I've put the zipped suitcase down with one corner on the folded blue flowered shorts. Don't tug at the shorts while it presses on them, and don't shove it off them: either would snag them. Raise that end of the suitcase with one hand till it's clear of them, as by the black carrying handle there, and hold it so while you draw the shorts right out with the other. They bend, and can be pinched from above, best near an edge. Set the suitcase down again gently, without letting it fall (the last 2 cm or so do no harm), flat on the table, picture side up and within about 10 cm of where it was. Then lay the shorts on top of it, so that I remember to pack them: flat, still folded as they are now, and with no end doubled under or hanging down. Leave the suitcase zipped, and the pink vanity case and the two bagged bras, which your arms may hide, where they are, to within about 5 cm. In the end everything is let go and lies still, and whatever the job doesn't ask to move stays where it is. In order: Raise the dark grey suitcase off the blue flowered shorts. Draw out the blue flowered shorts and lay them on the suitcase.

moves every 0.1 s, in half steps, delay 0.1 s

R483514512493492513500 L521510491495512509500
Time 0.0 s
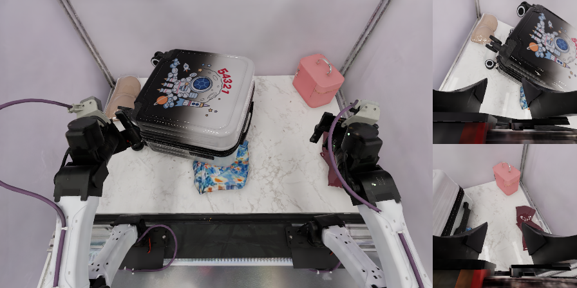C560 R586647348523532592596507474085 L426646346490546588594475524084

R469530524487486526500 L540520481490524517500
R454542534482478536494 L557530473485536526500
R446544537481476543494 L556536467484538532500
R440534535483474546492 L550542466482536536500
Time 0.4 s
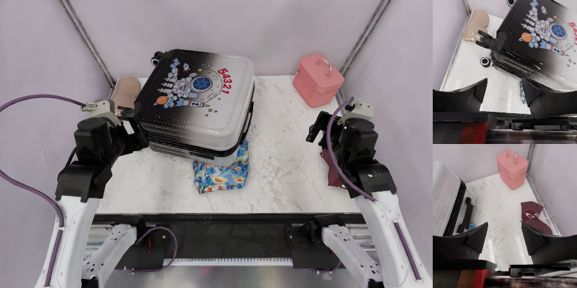C560 R582654352514542590597514478081 L434648344499549587598481511084

R436526536486472550500 L548544466482534538500
R436518536490472552494 L544542466482534538500
R434514540490474552500 L540542467482532538500
R433508544492472551495 L538542467484532538495
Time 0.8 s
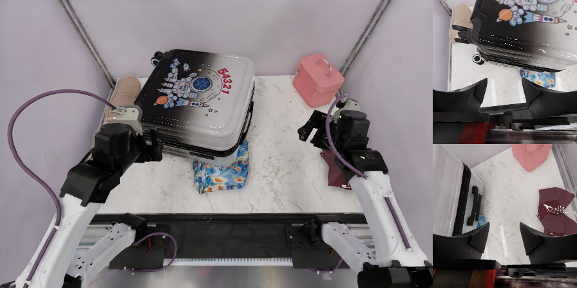C560 R575664356495556583594532484074 L445653339511556582599496489084

R431506547494472551500 L541544471483532540495
R435500548496474551494 L543544473483534540494
R436496550498474551500 L543544475485532540500
R436496552498474551494 L542540477486532538500
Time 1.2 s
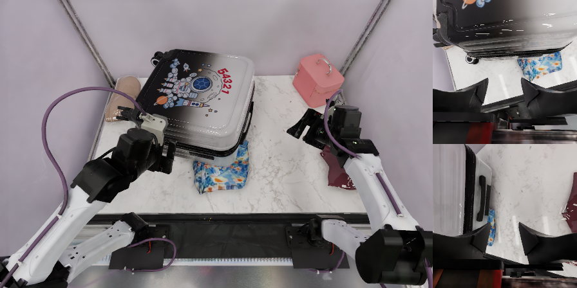C560 R566673361470562572584554489067 L456660333518567572593512466078

R438498552496474551500 L542534479488534538500
R438496552496474551495 L542530481488534536500
R440492554498474551500 L544528483488536536500
R440486556500474550494 L548524484490536533500
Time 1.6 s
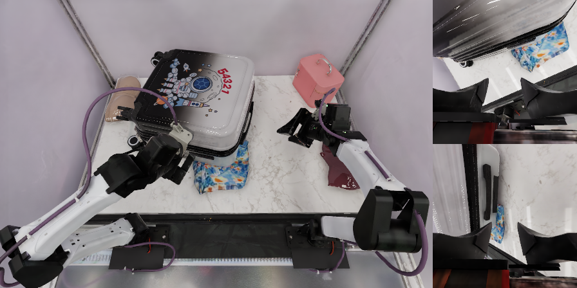C560 R557682366449561561570570489061 L464668329518577561581524446078

R440484558500474550500 L551524486490538531500
R442484555500474550494 L553520488492538531495
R440486556498472551500 L553524490490538531500
R440490552498472551495 L555526489488540532500
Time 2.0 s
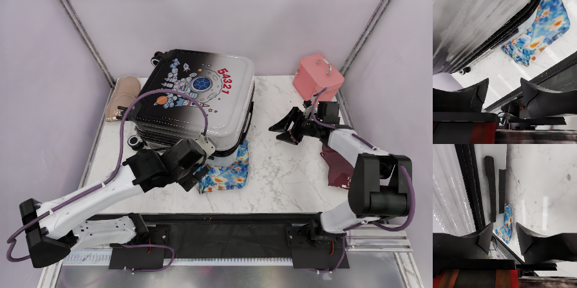C560 R551687372433554551556582487056 L472674327517583553566530431076

R440490552498472553500 L557528487487542530500
R437490546496470553494 L557530487485544528500
R435490544496470553500 L559530485485544528500
R450476534503476540500 L561532487483544530500
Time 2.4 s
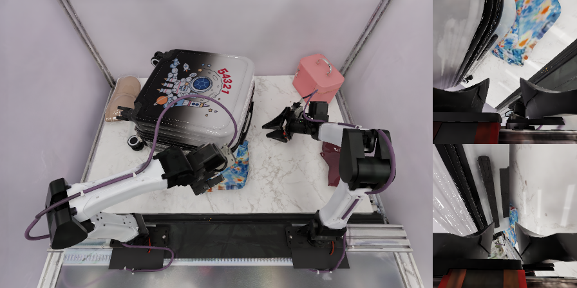C560 R544694378418541541537591483050 L481680325513589544546534418074

R468464520507482527500 L561532485483544530500
R483452510512488517500 L541520489487532522500
R489450511515490510500 L533518488488530520495
R491458511513492508500 L529512488488528518495
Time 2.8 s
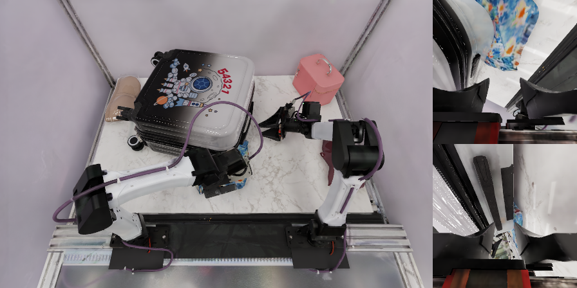C560 R540695381412532535527594482049 L490686324508593535525532409073

R491462509511494507500 L533512490488528520500
R493468507511494505500 L523512489490522515500
R494480503506496503500 L515510488492520515500
R496488498 L509506489492518513500
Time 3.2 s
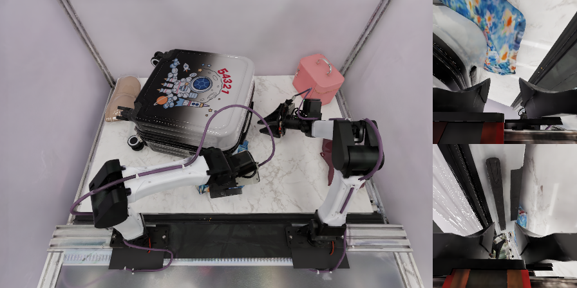C560 R539691382410528534525596486048 L495689323505595530513530405070

R498494498 L515504490493518513500
L515506492492516513500
L511506491492514513500
L511504491491514511500
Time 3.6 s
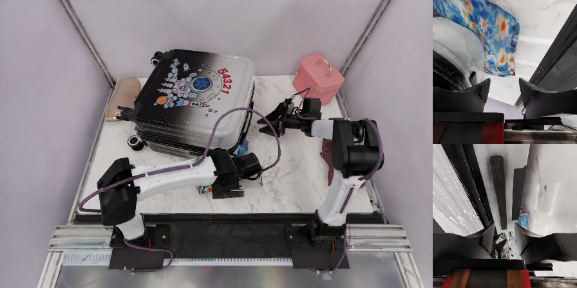C560 R539690382410527533524596487048 L498691323502596528504528404070

L509504491493514511500
L507502491493512509500
L501498492495508509500
L499496492497506506500
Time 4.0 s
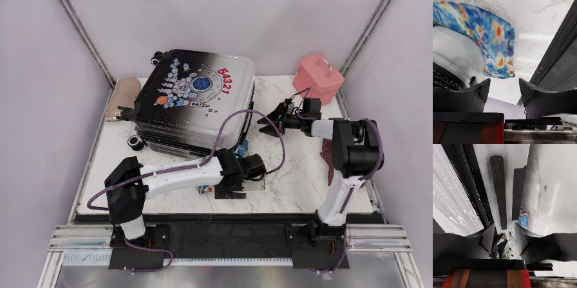C560 R539690382410527533524596487048 L499693322501596526500526404070

L497494492497504504500
L497494494497504504500
L495494495497504504500
L498494496
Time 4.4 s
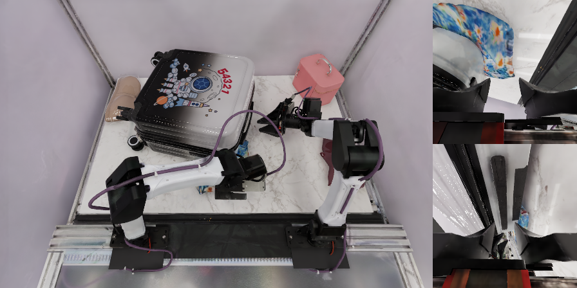C560 R539690382410527533524596488048 L500692322500597526498526403070

L498498496
L498500496
hold
hold
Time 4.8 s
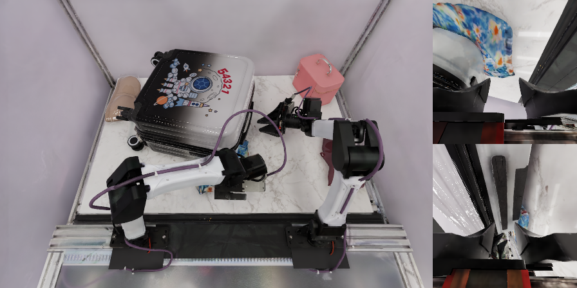C560 R539690382410527534524596488048 L499692321499597525497525403070

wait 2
R483504508
R467504514500498498500
R458506519
R458508523
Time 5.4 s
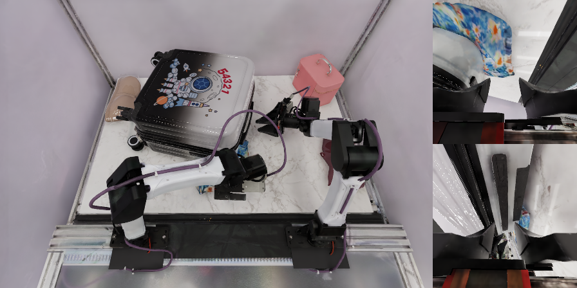C560 R536689382409527533525596488048 L499692321499597525496525403070

R469512528
R479520527
R485526526494504499500
R485528524494504499500
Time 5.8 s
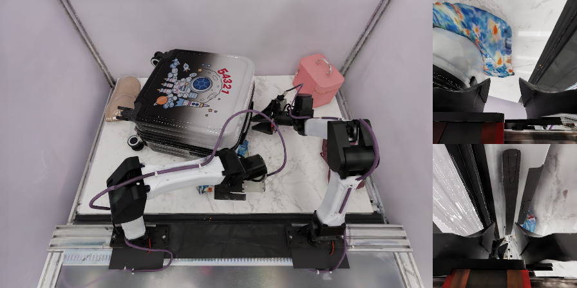C560 R531688383409527532525596491048 L499692321499597525496525403070

R485526522494504499500
R483526522
R482528520
R488526520
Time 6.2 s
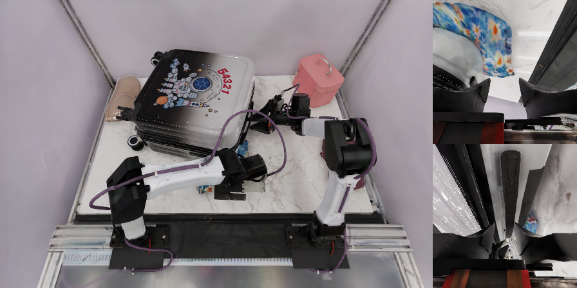C560 R528689384409528532526596490048 L499692321499597525496525403070

R494524519
R500522518
R500522518
R500524516
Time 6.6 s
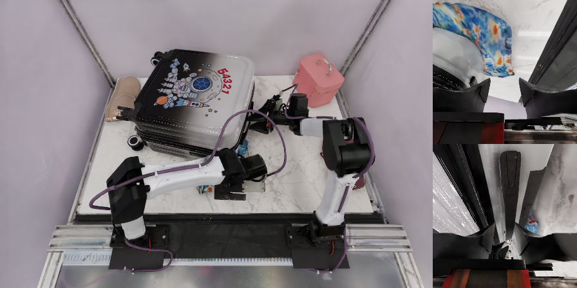C560 R527689384409528532526596489048 L499692321499597525496525403070

R500522516
R501522512
R501514506
R500502504
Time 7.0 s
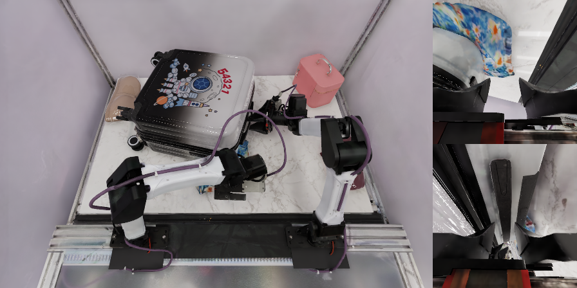C560 R527692386410529532526596487048 L499692321499597525496525403070

R500496502
R500496502
hold
hold
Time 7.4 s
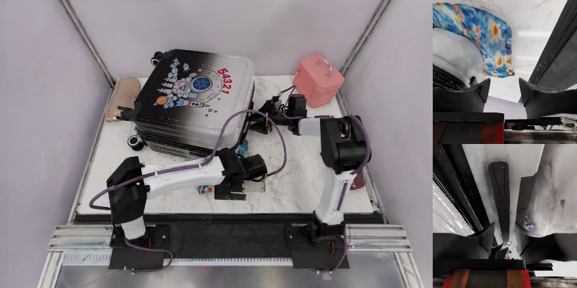C560 R527692386410529533526596487048 L499692321499597525497525403070

R500498500500500500460
R500498500500500500460
R500498500500500500464
R500498498500498500479
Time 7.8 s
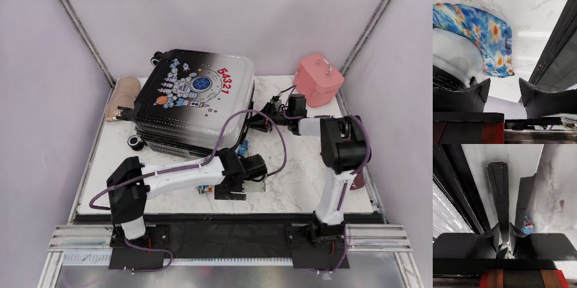C560 R527692386410529533526596488023 L499692321499597525497525403070

R500498498500498500479
R500498500500500500479
R500492498502498502490
R498488496504496503490
R498486496507494505490
R498482496509492507490
R498482496509492507490
R498482496509492505490
R498484496507494505490
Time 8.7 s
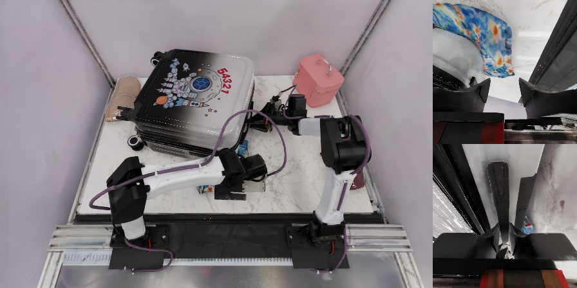C560 R527692386410528533526596488022 L499692321499597525497525403070

R498484496507494505490
R498482496507494505490
R498482496507494505490
R498484496507494505490
R498484496507494505490
R498486496505494505490
R498488496502496504490
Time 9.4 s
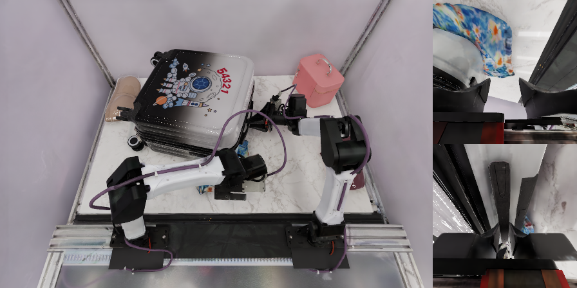C560 R527692386409527532526596491022 L499692321499597525497525403070

R498488496
R498490496
R500490498
R500490498
R498492498
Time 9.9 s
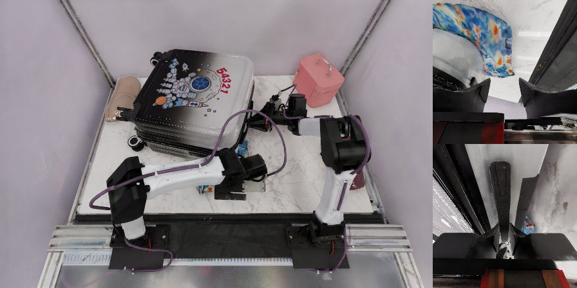C560 R527691386409526532525596492022 L499692321499597525497525403070

R498492496
R498492496
R500492498
R500494498
R500494498
R500496498
hold
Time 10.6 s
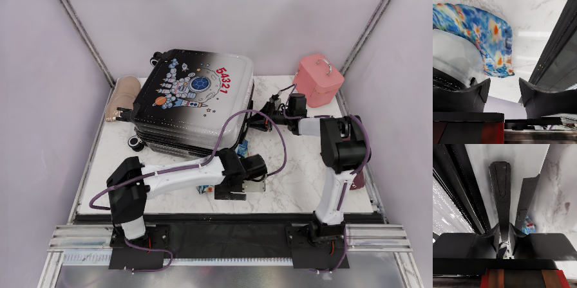C560 R527691386409526531525597492022 L499692321499597525497525403070

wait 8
R494482501498500496490
R490468503495500491490
R487454506494502487490 L498522504514500500500
R482442504492504481490 L497542508526500499500
R478436503489506479490 L493560513538498499508
R476432501489508477490 L497556523546496496508
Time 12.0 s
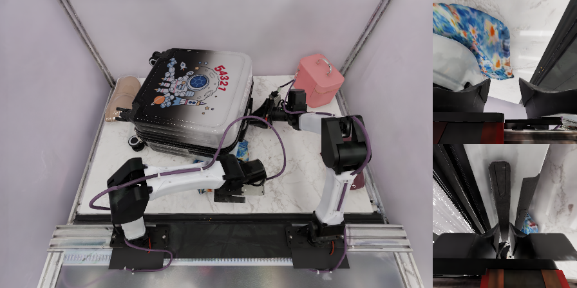C560 R526687388409530529528596491022 L498697320497596528494528404070

R480446498490508481490 L508528529541494489506
R480450498489510479490 L514516535535494488500
R480454498489510479490 L514512535527494489500
R482458498489510479490 L510510529521494491500
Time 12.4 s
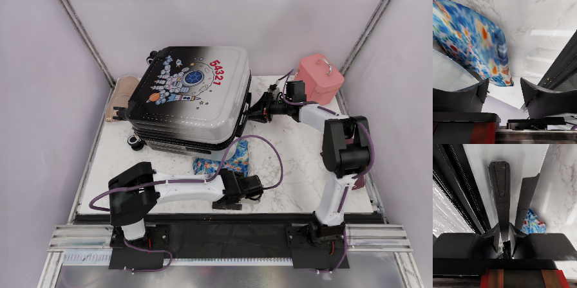C560 R524681389411536529534593489022 L498704322498591542493541409077

R483466496492508483490 L503516526515494494500
R489476493494508487490 L499518524512496497500
R493482491495508491490 L497522523508496499500
R493484491495506491490 L494522521506496501500
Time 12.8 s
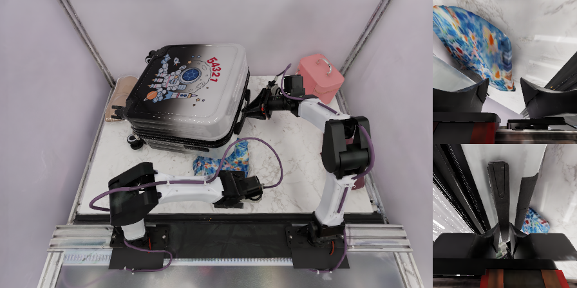C560 R523678389413541529538591487022 L499706323502589546495546411077

R493482491495506493490 L495522523506496503500
R493480491497506492490 L491524523506496503500
R493478493497506494490 L491522523507498505500
R495478495 L488516520505498505500
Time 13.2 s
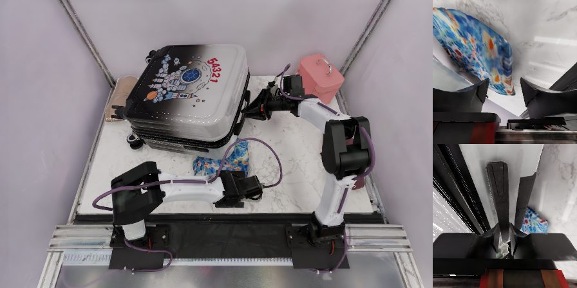C560 R523679389415544530541590485023 L500708325502588546497547412077

R498482498 L490510517505498505500
R502488502 L490508515505498505500
R504492503 L490508515505498505500
R504492503 L490508513505498505500
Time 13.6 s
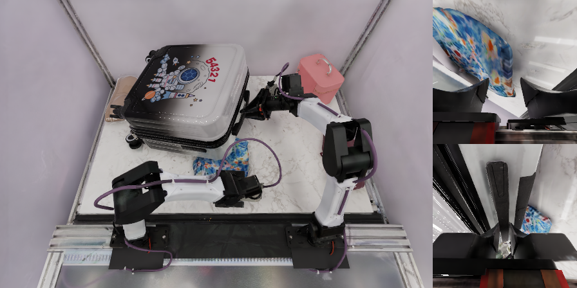C560 R521677388417546530543589484023 L500709325502588547496547412077

R504492503 L489508511504498503500
R502492504 L491508509
R502492504 L493508505
R500492502 L492510501
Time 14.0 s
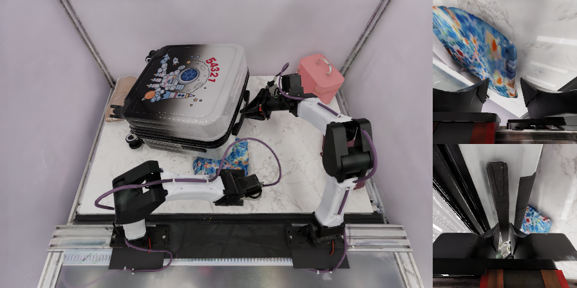C560 R521677388417546530543589484023 L500709327502587549496549413077

R498492502 L492510499
R498492502 L494510497
R498492502 L494510497
R498492502 L493510495
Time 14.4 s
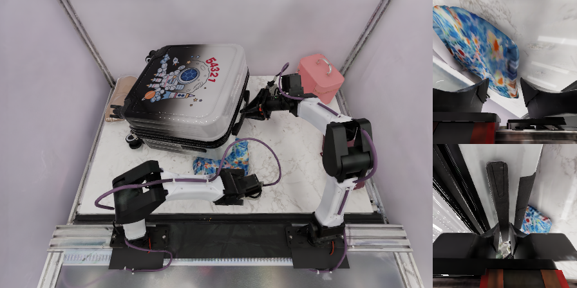C560 R521677388417546530543589484023 L500709328502587550496550413077

R498494502 L493510495
R498494502 L493510495
R500494502 L493510495
R500494502 L493510495
R500496500 L493510495
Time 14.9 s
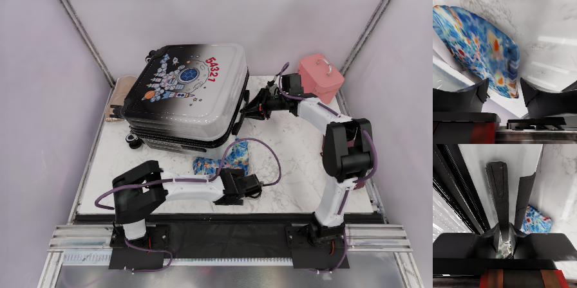C560 R521677388416546530543589483023 L499709328502586550496550414077

L493510495
L493510495
L493510495
L493512495496500502482
L494516497496500502482
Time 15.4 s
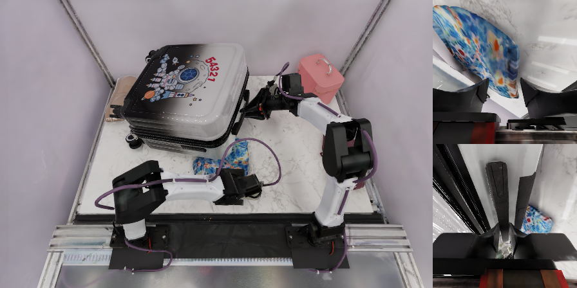C560 R521677388416546530542589483023 L499709328502586550496550414074

L496518498496500502467
L502514500496500500480
L502514500496500498466
L506510499498500496478
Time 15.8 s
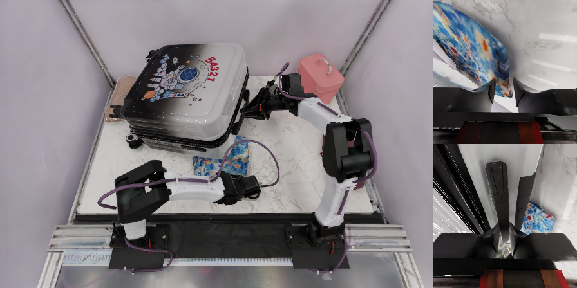C560 R521677388416546530542589483023 L498711328499586551495551414040

L506514499496500497463
L508516497494500497474
L509516495491500495483
L511518491491500495490
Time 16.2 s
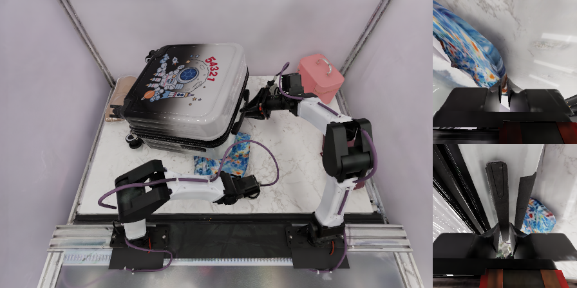C560 R521676388416545530542589483023 L497711330498585553496553415010

L509518489490502497491
L509518489490502497492
L511518489490502497492
L508518487490502497492
L508518487489502495492
L510516487489502495492
L510518487489502495492
L508518487489502495492
L508516487489502495492
L508518487489502495492
L508518487489502495492
L510518487489502495492
L510518487489502495492
L506500467489500495492
L502482447489500495492
L496464432490502497492
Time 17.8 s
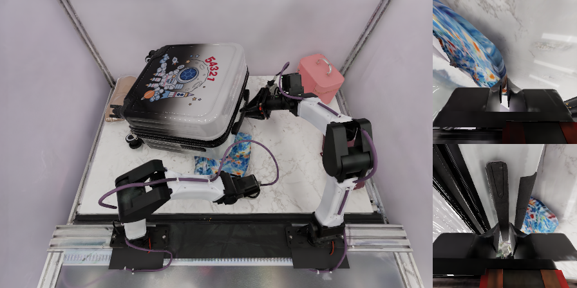C560 R521676388416545530541589483023 L497711330498585553496553415009

L490444421490502497492
L482412418489510495492
L479380428491518493492
L475354443495522491492
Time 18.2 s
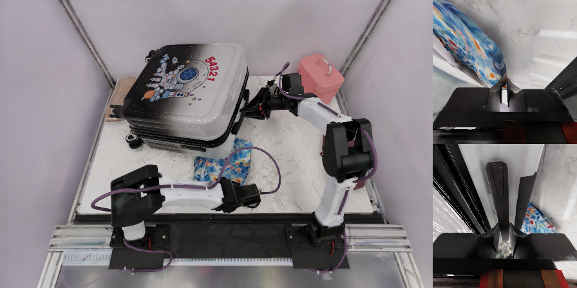C560 R521676388416545530542589483023 L496707321498586550491550414009

L472342451497528492492
L473338461499532494492
L476334469502534496492
L474330481507534493492
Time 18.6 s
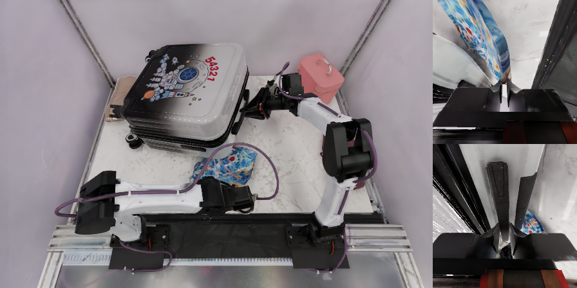C560 R521676388416545530542589484023 L491688315506587549484549415009

L468328488509534493492
L463328492513534492492
L460326499515534494492
L458326501517536494492
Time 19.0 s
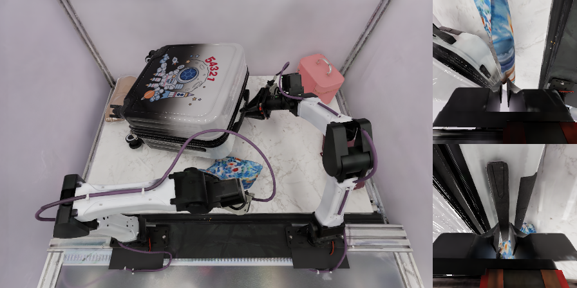C560 R521676388416545530542589484023 L488668314515585550474552419009

L454326504519536494492
L460368501515526494492
L466410500512518497492
L473448497510510497492
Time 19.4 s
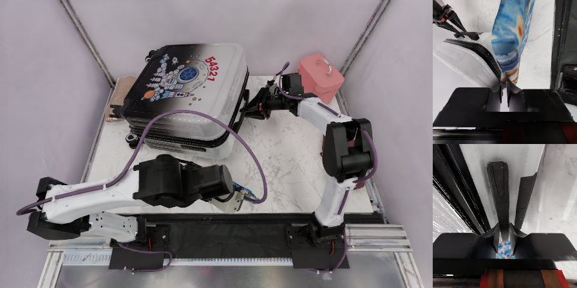C560 R521676388416545530542589484023 L485649315524582552464557426009

L482460498508506497492
L490460497507504491492
L490458499507504489492
L494462499507504489492
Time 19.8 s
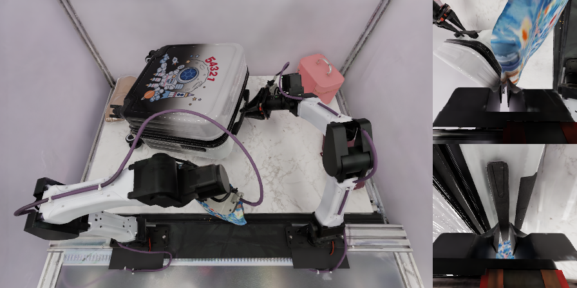C560 R521676388416545530542589484022 L483648315522583552460556427009

L494468499505502489492
L496480498503500494492
L498494500
L502504500
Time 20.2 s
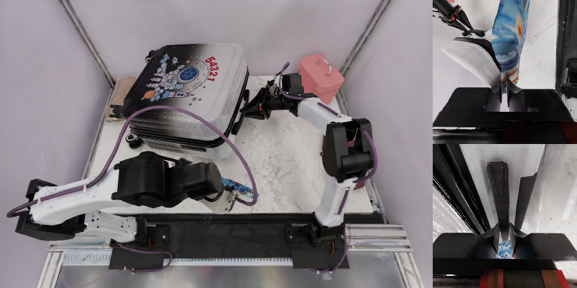C560 R521676388416545530542589484022 L482643315528580554463560430009

L504506500
L504506500
L506506499
L506506499
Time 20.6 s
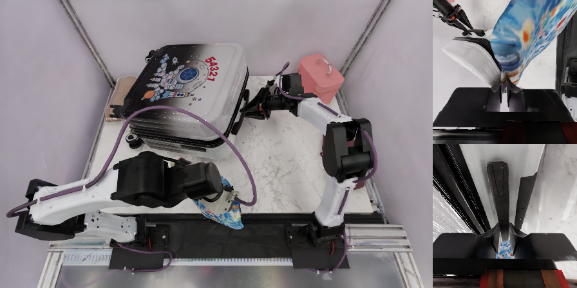C560 R521676388416545530542589484022 L482643315527580554462560430009

L504506500
L504504500
hold
hold
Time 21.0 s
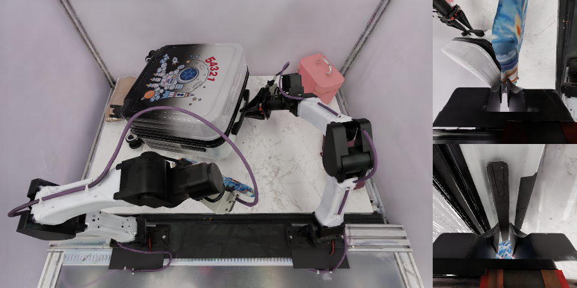C560 R521676388416545530542589484022 L482643315526580554462560430009

hold
hold
hold
hold
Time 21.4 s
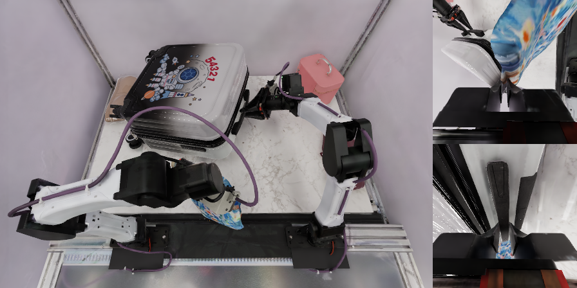C560 R521676388416545530542589484022 L482643315526580554462560430009

hold
hold
hold
hold
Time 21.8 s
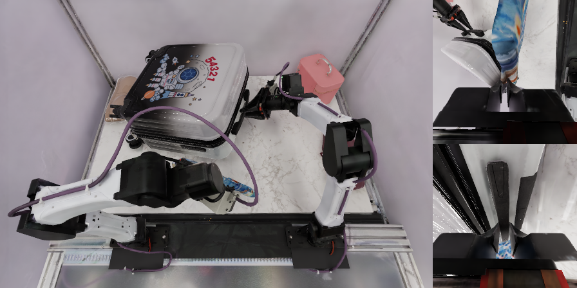C560 R521676388416545530542589484022 L482643315526580554462560430009

hold
hold
hold
hold
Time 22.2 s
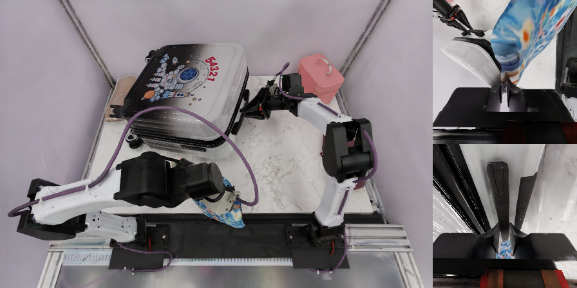C560 R521676388416545530542589484022 L483643315527580554462560429009

hold
hold
hold
hold
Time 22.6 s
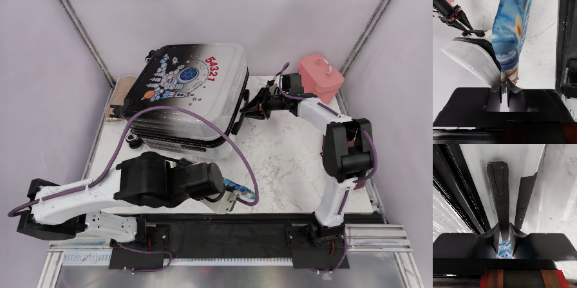C560 R521676388416545530542589484022 L483643315527580554462560429009

hold
hold
hold
hold
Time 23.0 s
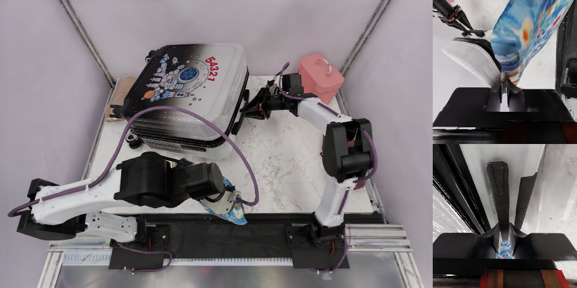C560 R521676388416545530542589484022 L483643315527580554462560429009

hold
hold
hold
hold
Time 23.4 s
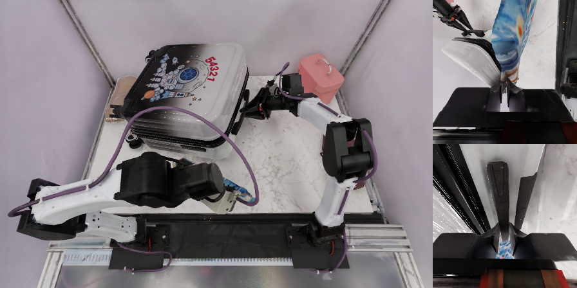C560 R521676388416545530542589484022 L483643315527580554462560429009

hold
hold
hold
hold
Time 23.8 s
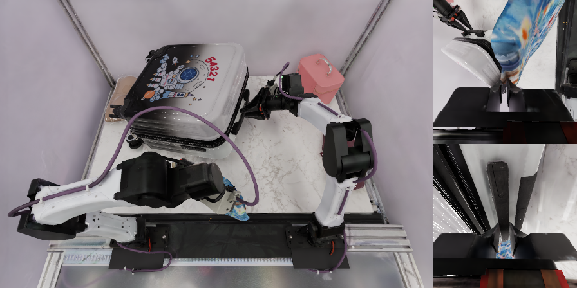C560 R521676388416545530542589484022 L483643315527580554462560429009

hold
hold
hold
hold
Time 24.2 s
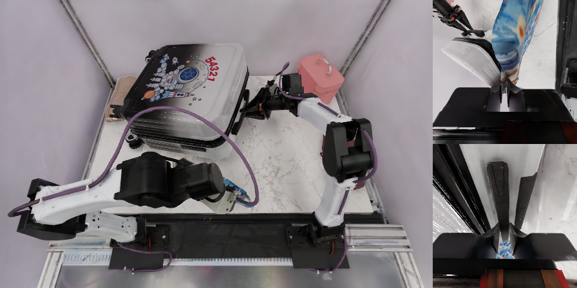C560 R521676388416545530542589484022 L483643315527580554462560429009

hold
hold
hold
hold
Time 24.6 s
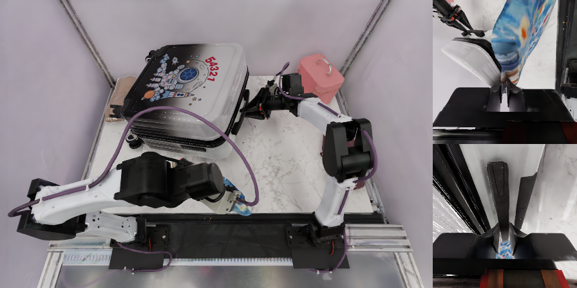C560 R521676388416545530542589484022 L483643315527580554462560429009

hold
hold
hold
hold
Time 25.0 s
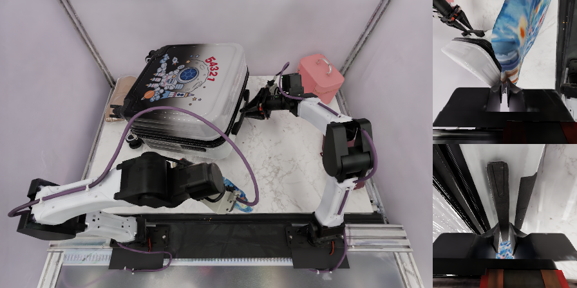C560 R521676388416545530542589484022 L483643315527580554462560429009

hold
hold
hold
hold
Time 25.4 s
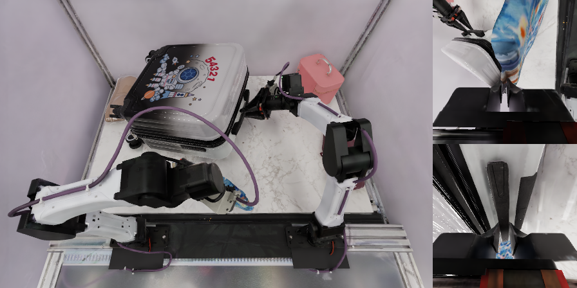C560 R521676388416545530542589484022 L483643315527580554462560429008

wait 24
R504512500500500504490 L491472507507500495493
R510524499501500506490 L482442514513500492493
R512532497501500508490 L474422519519500490493
R514536498501500512490 L469396524526500485493
R514536498502498514490 L463388529530500484493
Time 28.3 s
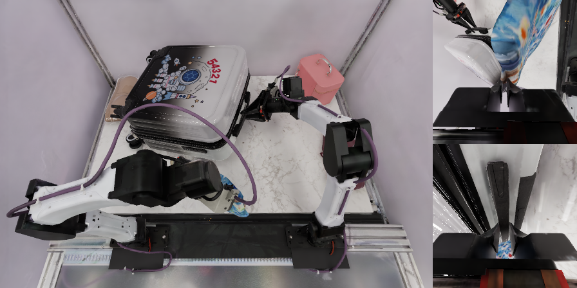C560 R523681387416544531541590484022 L482637316529577556464563432008

R512532499502496518490 L459390529531498486493
R510532499502496520490 L457388529531498488493
R508534499505494522490 L455388530531498488493
R504536502505494522490 L457394529531498490493
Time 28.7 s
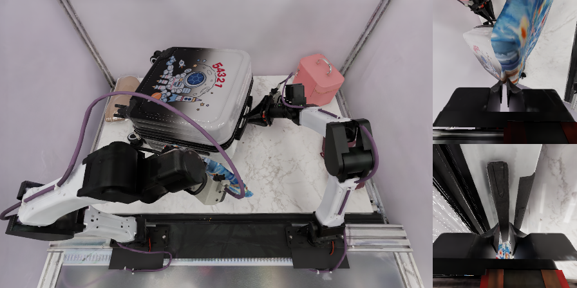C560 R525685386415542533539591484022 L478625318534570563468572438008

R504538503505494522490 L457394529531498490493
R505542505503494522490 L455392532531496490493
R507550505503494522490 L457394531531496490493
R509558505500494520490 L458394533531494490493
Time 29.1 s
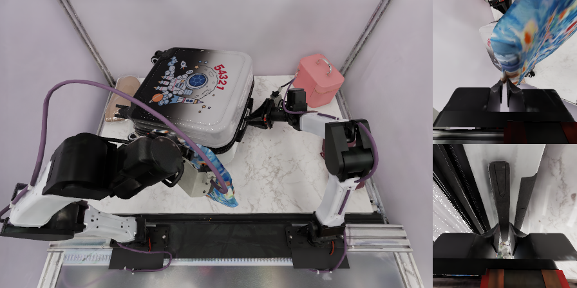C560 R526687385413535534533594488022 L474611321540560570472580447008

R509562505500494520490 L461398531529494492493
R507562505500494518490 L463400531529494492493
R504558503498496516490 L465408528527494493493
R502552504497496512490 L467422524524496495493
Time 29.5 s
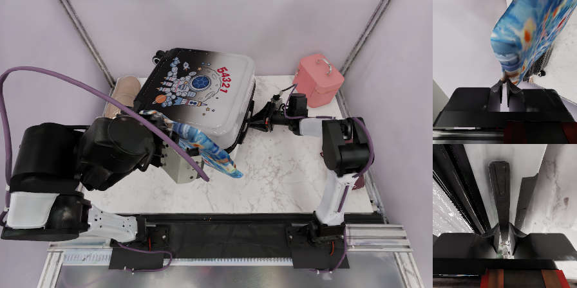C560 R528691386410528534526596490022 L469597324542548577478588457008

R500546502497498510490 L472430521522496495493
R498544502497498508490 L478440517520496496493
R498546502495498507490 L482450514516496496493
R500548502495498507490 L483456512514496496493
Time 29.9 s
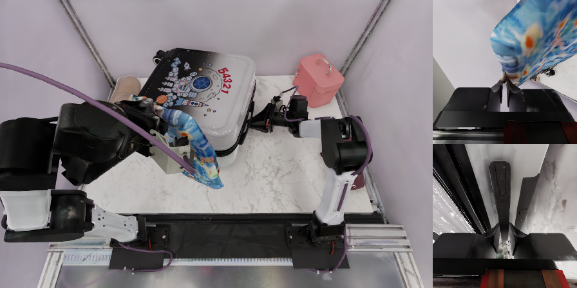C560 R528691386409525534524597491022 L467590326543542580479591464008

R500550502495498505490 L483458512513494494493
R500552502495498505490 L483464510511496495493
R500556502495498507490 L485470510509496495493
R502562502495498507490 L487474510507494495493
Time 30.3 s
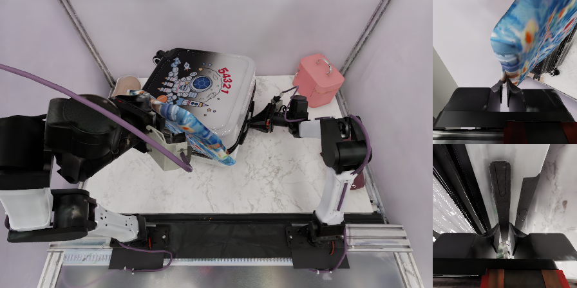C560 R528691386409524533522597492022 L466587327543540581480592466008

R502566500495500507490 L491478507507496493493
R500562500495500505490 L493480505505496495493
R500558500494500503490 L493482505505496495493
R498554500492500503490 L493482505505496493493
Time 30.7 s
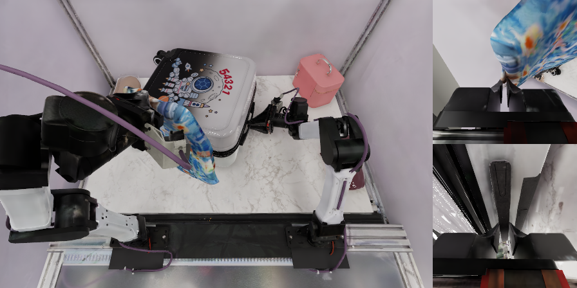C560 R528693386408522533520598493022 L465586328543539582480592467008

R498552500492500503490 L493484505505496495493
R498552500492500503490 L492486503505498495493
R498552500492500501490 L494488503503498494493
R498550500492500501490 L496490500503498494493
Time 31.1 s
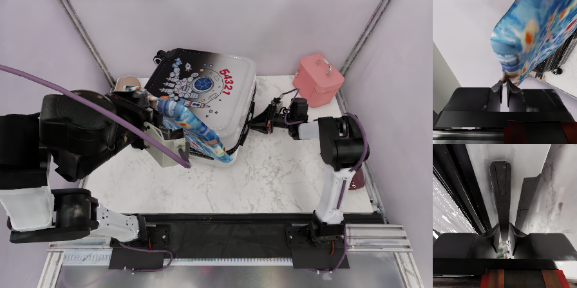C560 R528694386408520533519598493022 L465585328542538583480593468008

R496544498492502499490 L498492500
R496536497492502497490
R496528497492502497490
R498518498492502497490 L504502500
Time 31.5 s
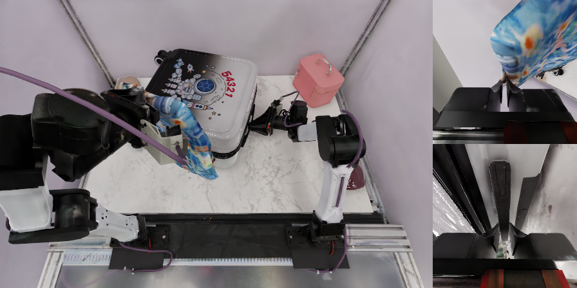C560 R529697386407519533518598494022 L464584328542536584483593469008

R496516498492502497490 L504502500
R496514498492502497490 L504502500
R496514498494502497490 L504504498
R496512498494502497490 L502504498
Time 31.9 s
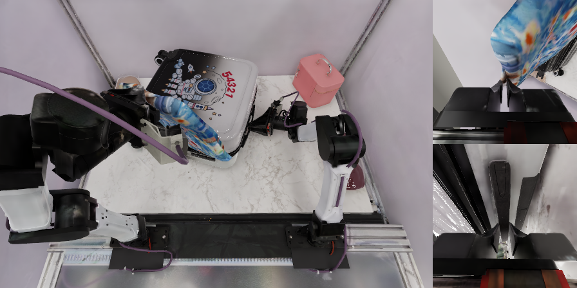C560 R529698386408519533518598493022 L464583328542535584483594469008

R496510498494502497490 L502504500
R496508497 L502504500
R496508497
R496508497
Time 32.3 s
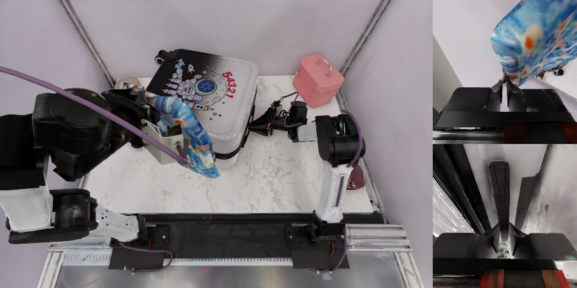C560 R529698386408520533518598493022 L464584328542535584483593469008

R498508498
R498508498
R498508498
R498506498
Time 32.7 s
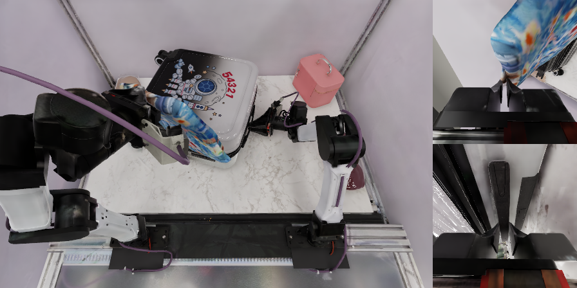C560 R529698386408520533518598493022 L464584328541536584483593469008

R498506498
R498506498
R498506498
R498504498
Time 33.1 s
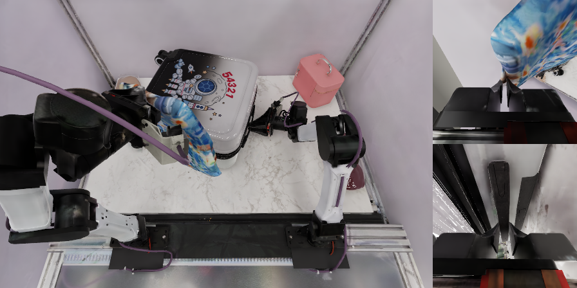C560 R529698386408520533519598492022 L464584328542536584483593469008

R498504498
R498504496
R498504496
R498504496
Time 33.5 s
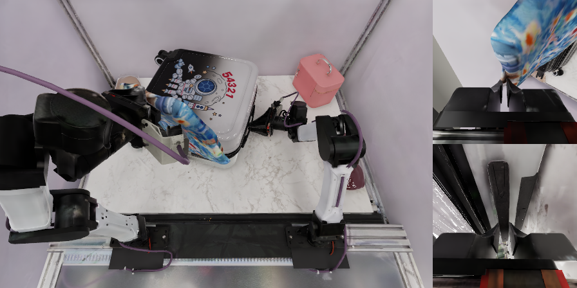C560 R529698386408521533519598492022 L464584328542536584483593469008

R498504498
R498504498
R498504498
R498504498
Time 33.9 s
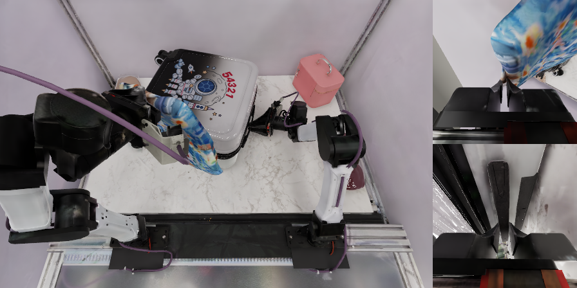C560 R529698386408521533519598491022 L464584328542536584483593469008

R498504498
R498504498
R498504498
R498504498
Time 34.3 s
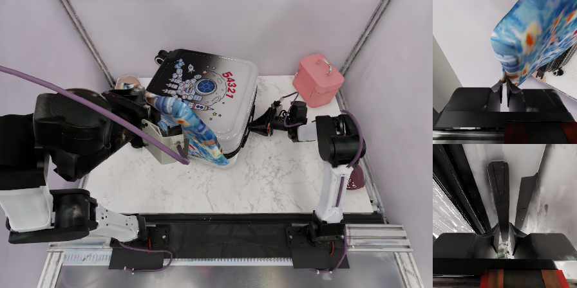C560 R529698386408521533519598491022 L464584328542536584483593469008

R498504498
R498504498
R498504498
R498504498
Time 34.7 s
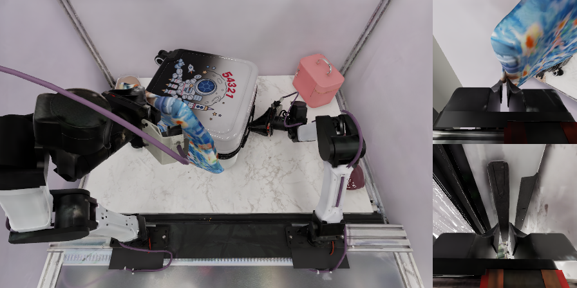C560 R529698386408521533519598491022 L464584328542536584483593469008

R498504498
R498504498
R498504498
R498504498
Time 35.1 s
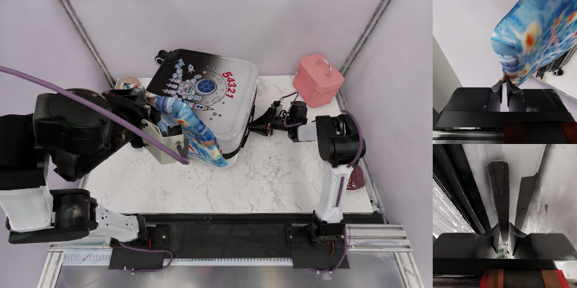C560 R529698386408521533519598491022 L464584328542536584483593469008

R498504498
R498504498
R498504498
R498504498
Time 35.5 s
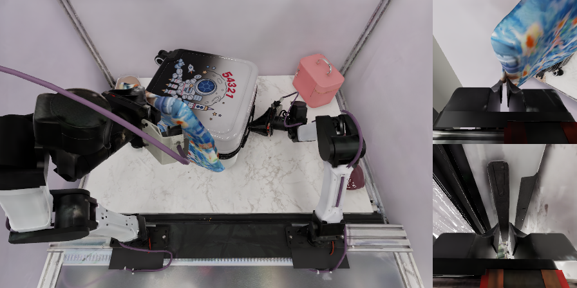C560 R529698386408521533519598491022 L464584328542536584483593469008

R498504498
R498504498
R498504498
R498504498
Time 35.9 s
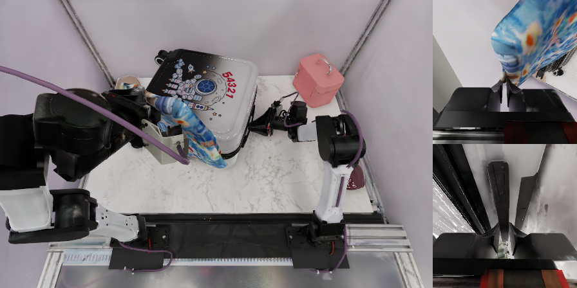C560 R529698386408521533519598491022 L464584328542536584483593469008

R498504498
R498504498
R498504498
R498504498
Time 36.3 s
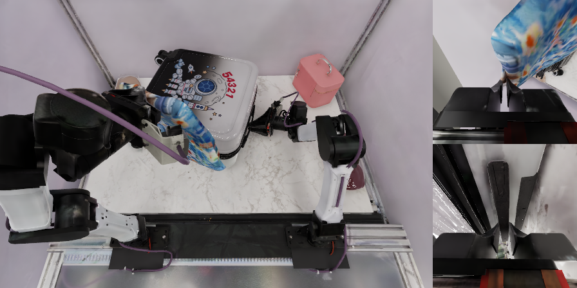C560 R529698386408521533519598491022 L464584328542536584483593469008

R498504498
R498504498
R498504498
R498504498
R498504498
R498504498
R498504498
R498504498
R498504498
R498504498
R498504498
R498504498
R498504498
R498504498
R498504498
R498504498
R498504498
R498504498
R498504498
R498504498
R498504498
R498504498
R498504498
R498504498
R498504498
R498504498
R498504498
R498504498
R498504498
R498504498
R498504498
R498504498
R498504498
R498504498
R498504498
R498504498
R498504498
R498504498
R498504498
R498504498
R498504498500500500527 L506498530506496497493
R498504498500500500527 L511496559512492497493
R498502498500500500525 L518490582517488492493
R509492507516498502500 L529470591522492485493
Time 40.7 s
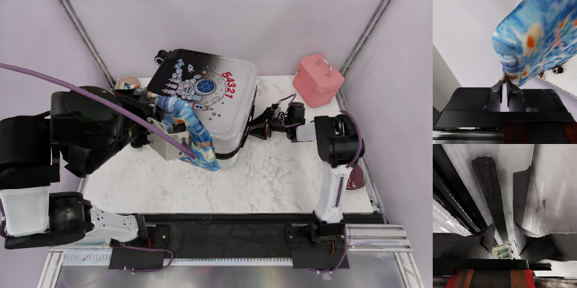C560 R528700385408524532519596482047 L463587333536537586481593467008

R511490511520498502500 L543460593528496483493
R509490511522498501500 L546458595530498482493
R509488509522498501500 L544458597530496482493
R509490509520498502500 L540454596532494482493
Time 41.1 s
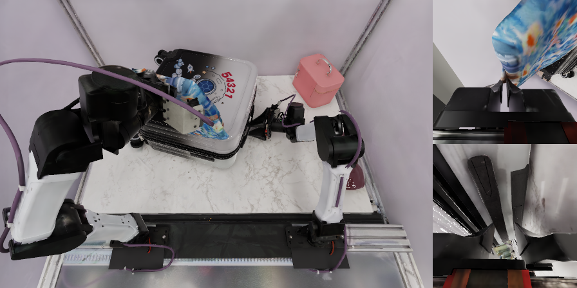C560 R528700385408524532519597483048 L466588349529529591486595474008

R509492507516500502500 L538452596532494482493
R518494502510500501500 L536460600533492486493
R526494495 L535462605531492486493
R531496490 L530462601531490486493
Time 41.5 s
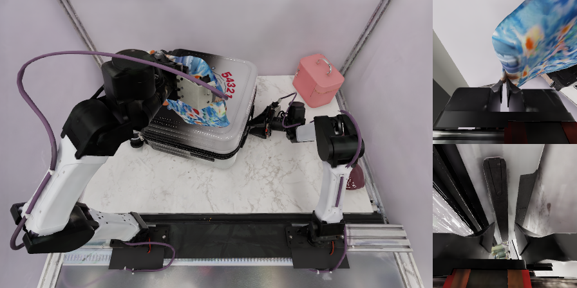C560 R528699386408521532519598490048 L469587361525520595491598482008

R541492487 L526460602533490486493
R542486485 L522464600533490488493
R542478483 L518464599531492488493
R544470479 L514464599531492490493
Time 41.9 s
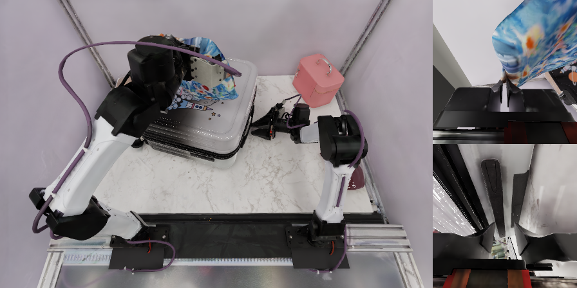C560 R533700385408521533519598490048 L473587376518510598495599491008

R544460479 L514464599531494490493
R544458477 L511458593531494492493
R532466480 L507450592533494490493
R518474484 L503442588535494490493
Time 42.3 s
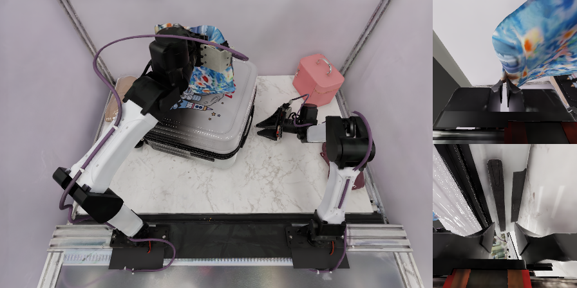C560 R539698383408521534519598491048 L476590392513504599495600496008

R506482485 L498438585537494490493
R503482488 L496440587535494492493
R503480490 L498444587535494492493
R503480490 L498446587533496492493
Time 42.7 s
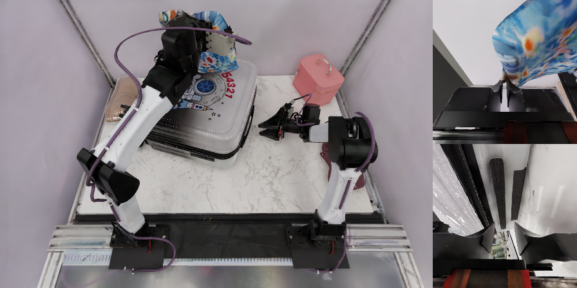C560 R540698382408521533519598491048 L477589407507495600497600505008

R503482492 L498454585534494494493
R503486494 L498458585534494494493
R504494498 L496460571532494496493
L493484545522498497493
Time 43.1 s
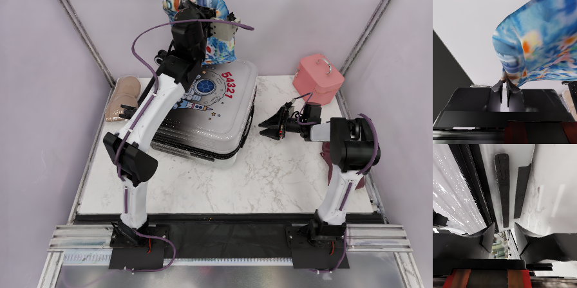C560 R540695381408521533519598490048 L478589424502484599498599516008

R502504500 L492504517512500499494
L490520485504502498493
L487522461500502496493
L480504432497502492494
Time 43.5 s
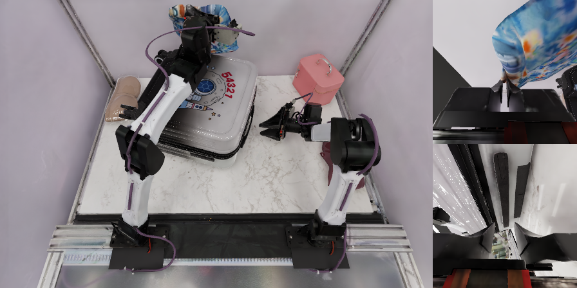C560 R541695381408521533519598489048 L479601429501489599494599511008

L477484412497500488494
L480462418502500486494
L484470417500500484494
L484492421492498487494
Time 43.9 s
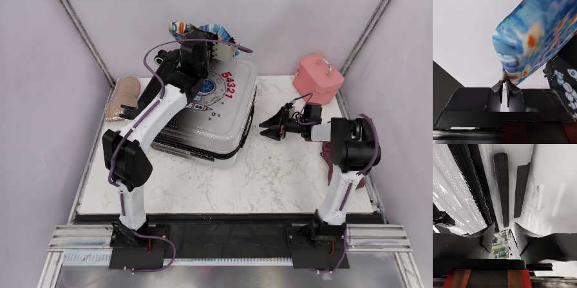C560 R541695381408521533519598489048 L478608420502498600493600502008

L482510436489498489494
L484524435485498492494
L486532433483498492494
L486530437485498494494
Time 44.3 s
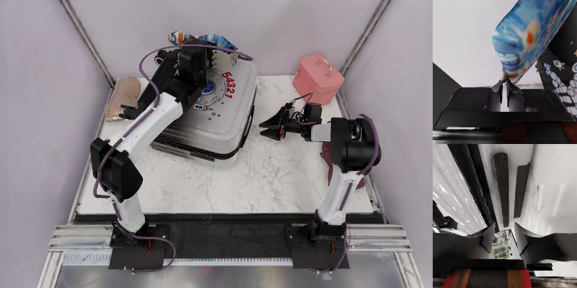C560 R541695381408521533519598489048 L477614410502508600495600493007

L488530433483498494494
L488532431483496492494
L486532435485496494494
L486538433483496494494
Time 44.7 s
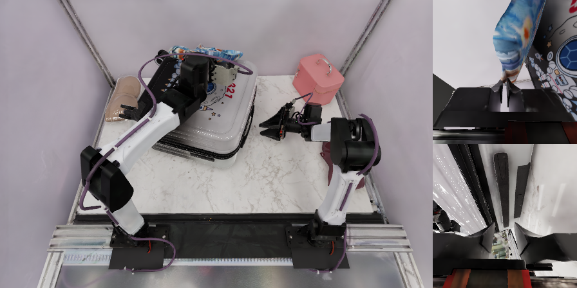C560 R541695381408521533519598489048 L477621402503517599495599484007

L486542431481496494494
L485536439483496494494
L484542437481496494494
L484548435479494494494
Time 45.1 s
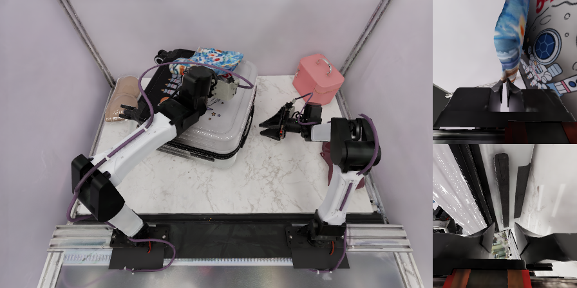C560 R541695381408521533519598490048 L477629393503526596495596474007

L483544444481494496494
L485552441479494496494
L485554443479494496494
L486548449481494496494
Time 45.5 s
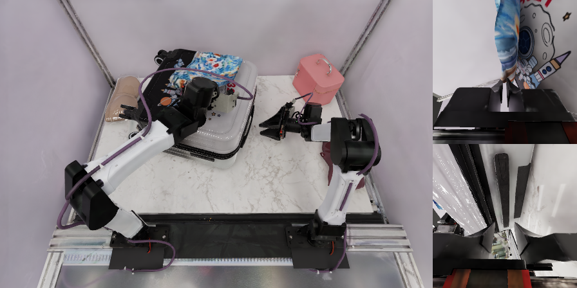C560 R541695381408521533519598490048 L477638383503537593496593463007

L486542453484494498494
L485536461486494498494
L484534464486494498494
L485526472490494497494
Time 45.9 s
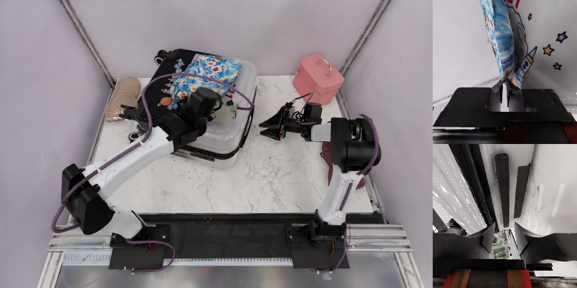C560 R541695381408521533519598490048 L477644378502544590496590456007

L485522476492494499494
L487520477492496499494
L487518479492496499494
L487516479492496499494
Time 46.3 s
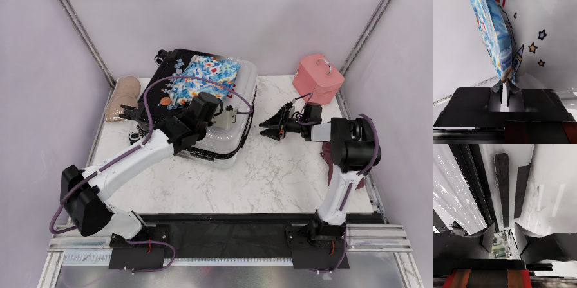C560 R541695381408521533519598490048 L477648376502548588497588452007

L488516481492496499494
L487520479492498501494
L488522481492498501494
L490520483492498501494
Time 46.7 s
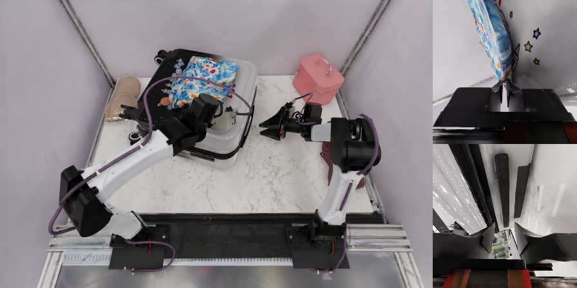C560 R541695381408521533519598490048 L476649374502549587498587451007

L490512487494498501494
L493508489
L493508489
L493508489
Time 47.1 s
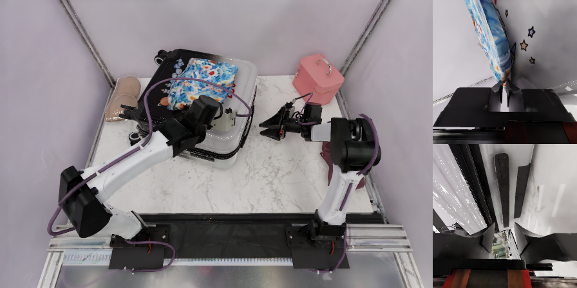C560 R541695381408521533519598490048 L476650374501550587498587450007

L493508491
L493506493
L496504497
L498504500
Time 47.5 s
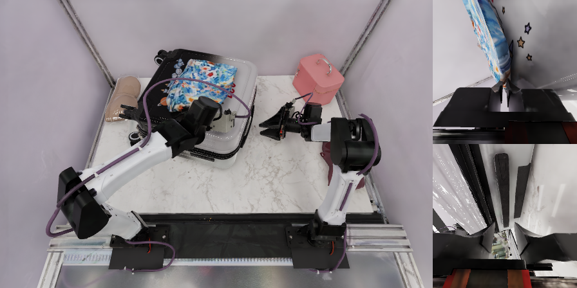C560 R541695381408521533519598490048 L475651372501551586499586449007

hold
hold
hold
L500502502500500502530
L500502502500500502530
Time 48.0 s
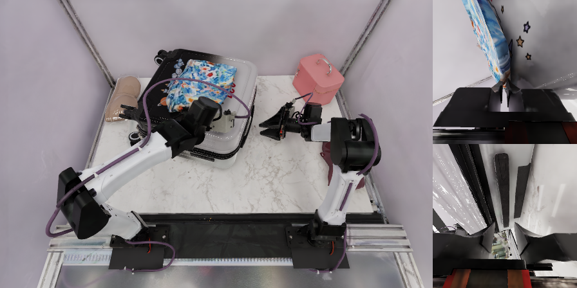C560 R541695381408521533519598490048 L475651372501552586498586448008

L500500502500500500526
hold
L502496502
L502496502
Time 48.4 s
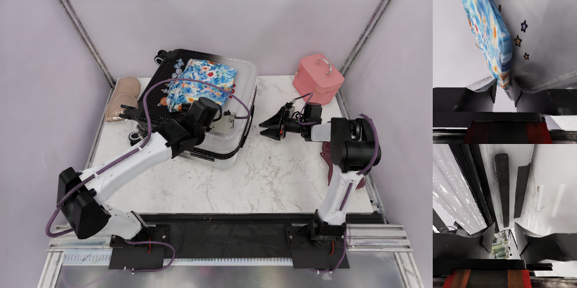C560 R541695381408521533519598490048 L475651372500552585498585448036

L502496502
L502482480
L503468455
L499444428
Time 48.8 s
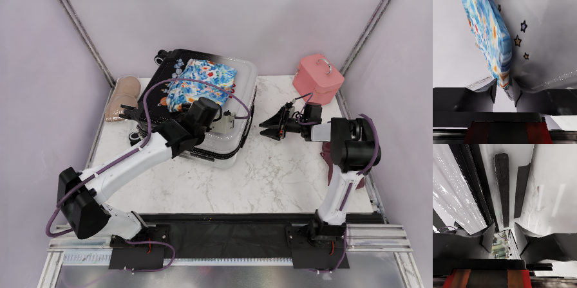C560 R541695381408521533519598490048 L475652371501553585498585447036

L493418410
L487396405504496498500
L481392406504492500500
L476428432502490502500
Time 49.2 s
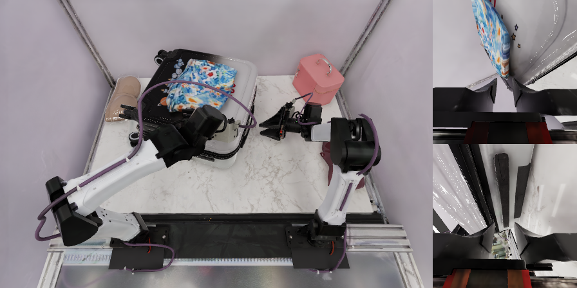C560 R541695381408521533519598490048 L478639357506552585498586448036

L471466461501490506500
L468494486499490508500
L475494497501492506500
L482492498502494504500
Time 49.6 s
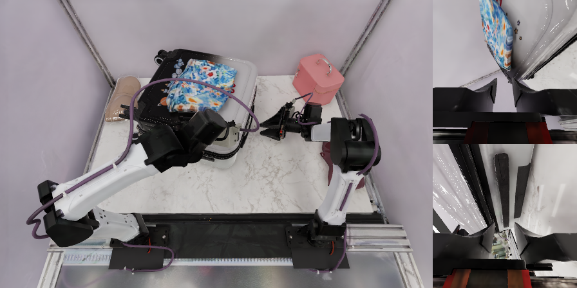C560 R541695381408521533519598490048 L477636352504552585497585448036

L484490500502494502500
L486490502502494502500
L490490501
L494488501
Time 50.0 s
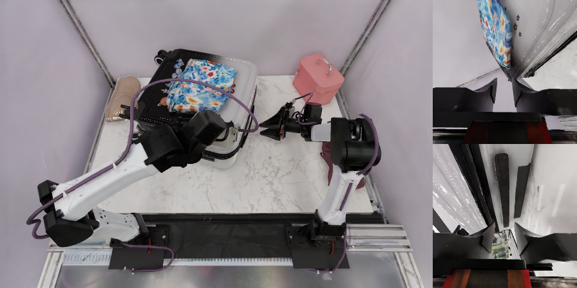C560 R541695381408521533519598490048 L476636351501553585496585448036

L500490502
L502494502
hold
hold
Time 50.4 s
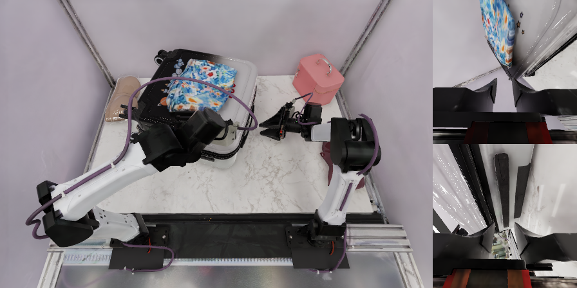C560 R541695381408521533519598490048 L475634351501552586498586448036

hold
hold
hold
hold
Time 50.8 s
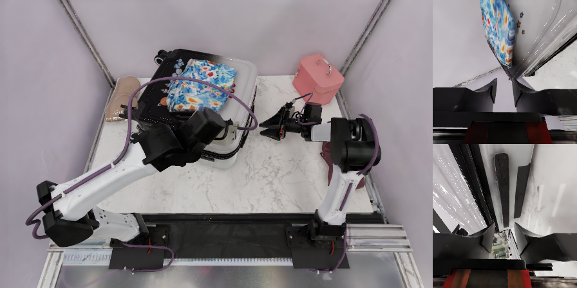C560 R541695381408521533519598490048 L475634351501552586498586448036

hold
hold
hold
hold
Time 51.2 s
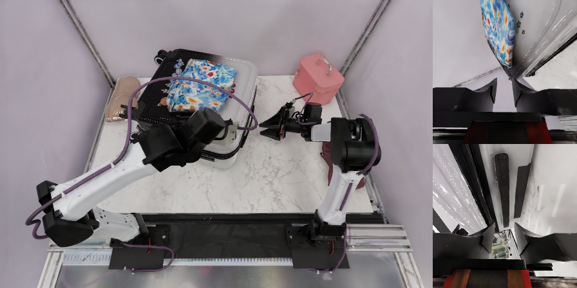C560 R541695381408521533519598490048 L475634351501552586498586449036

hold
hold
hold
hold
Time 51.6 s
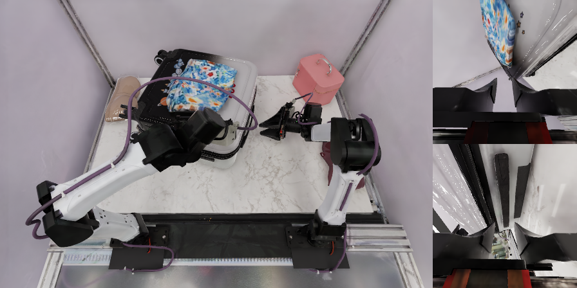C560 R541695381408521533519598490048 L475634351501552586498586449036

done
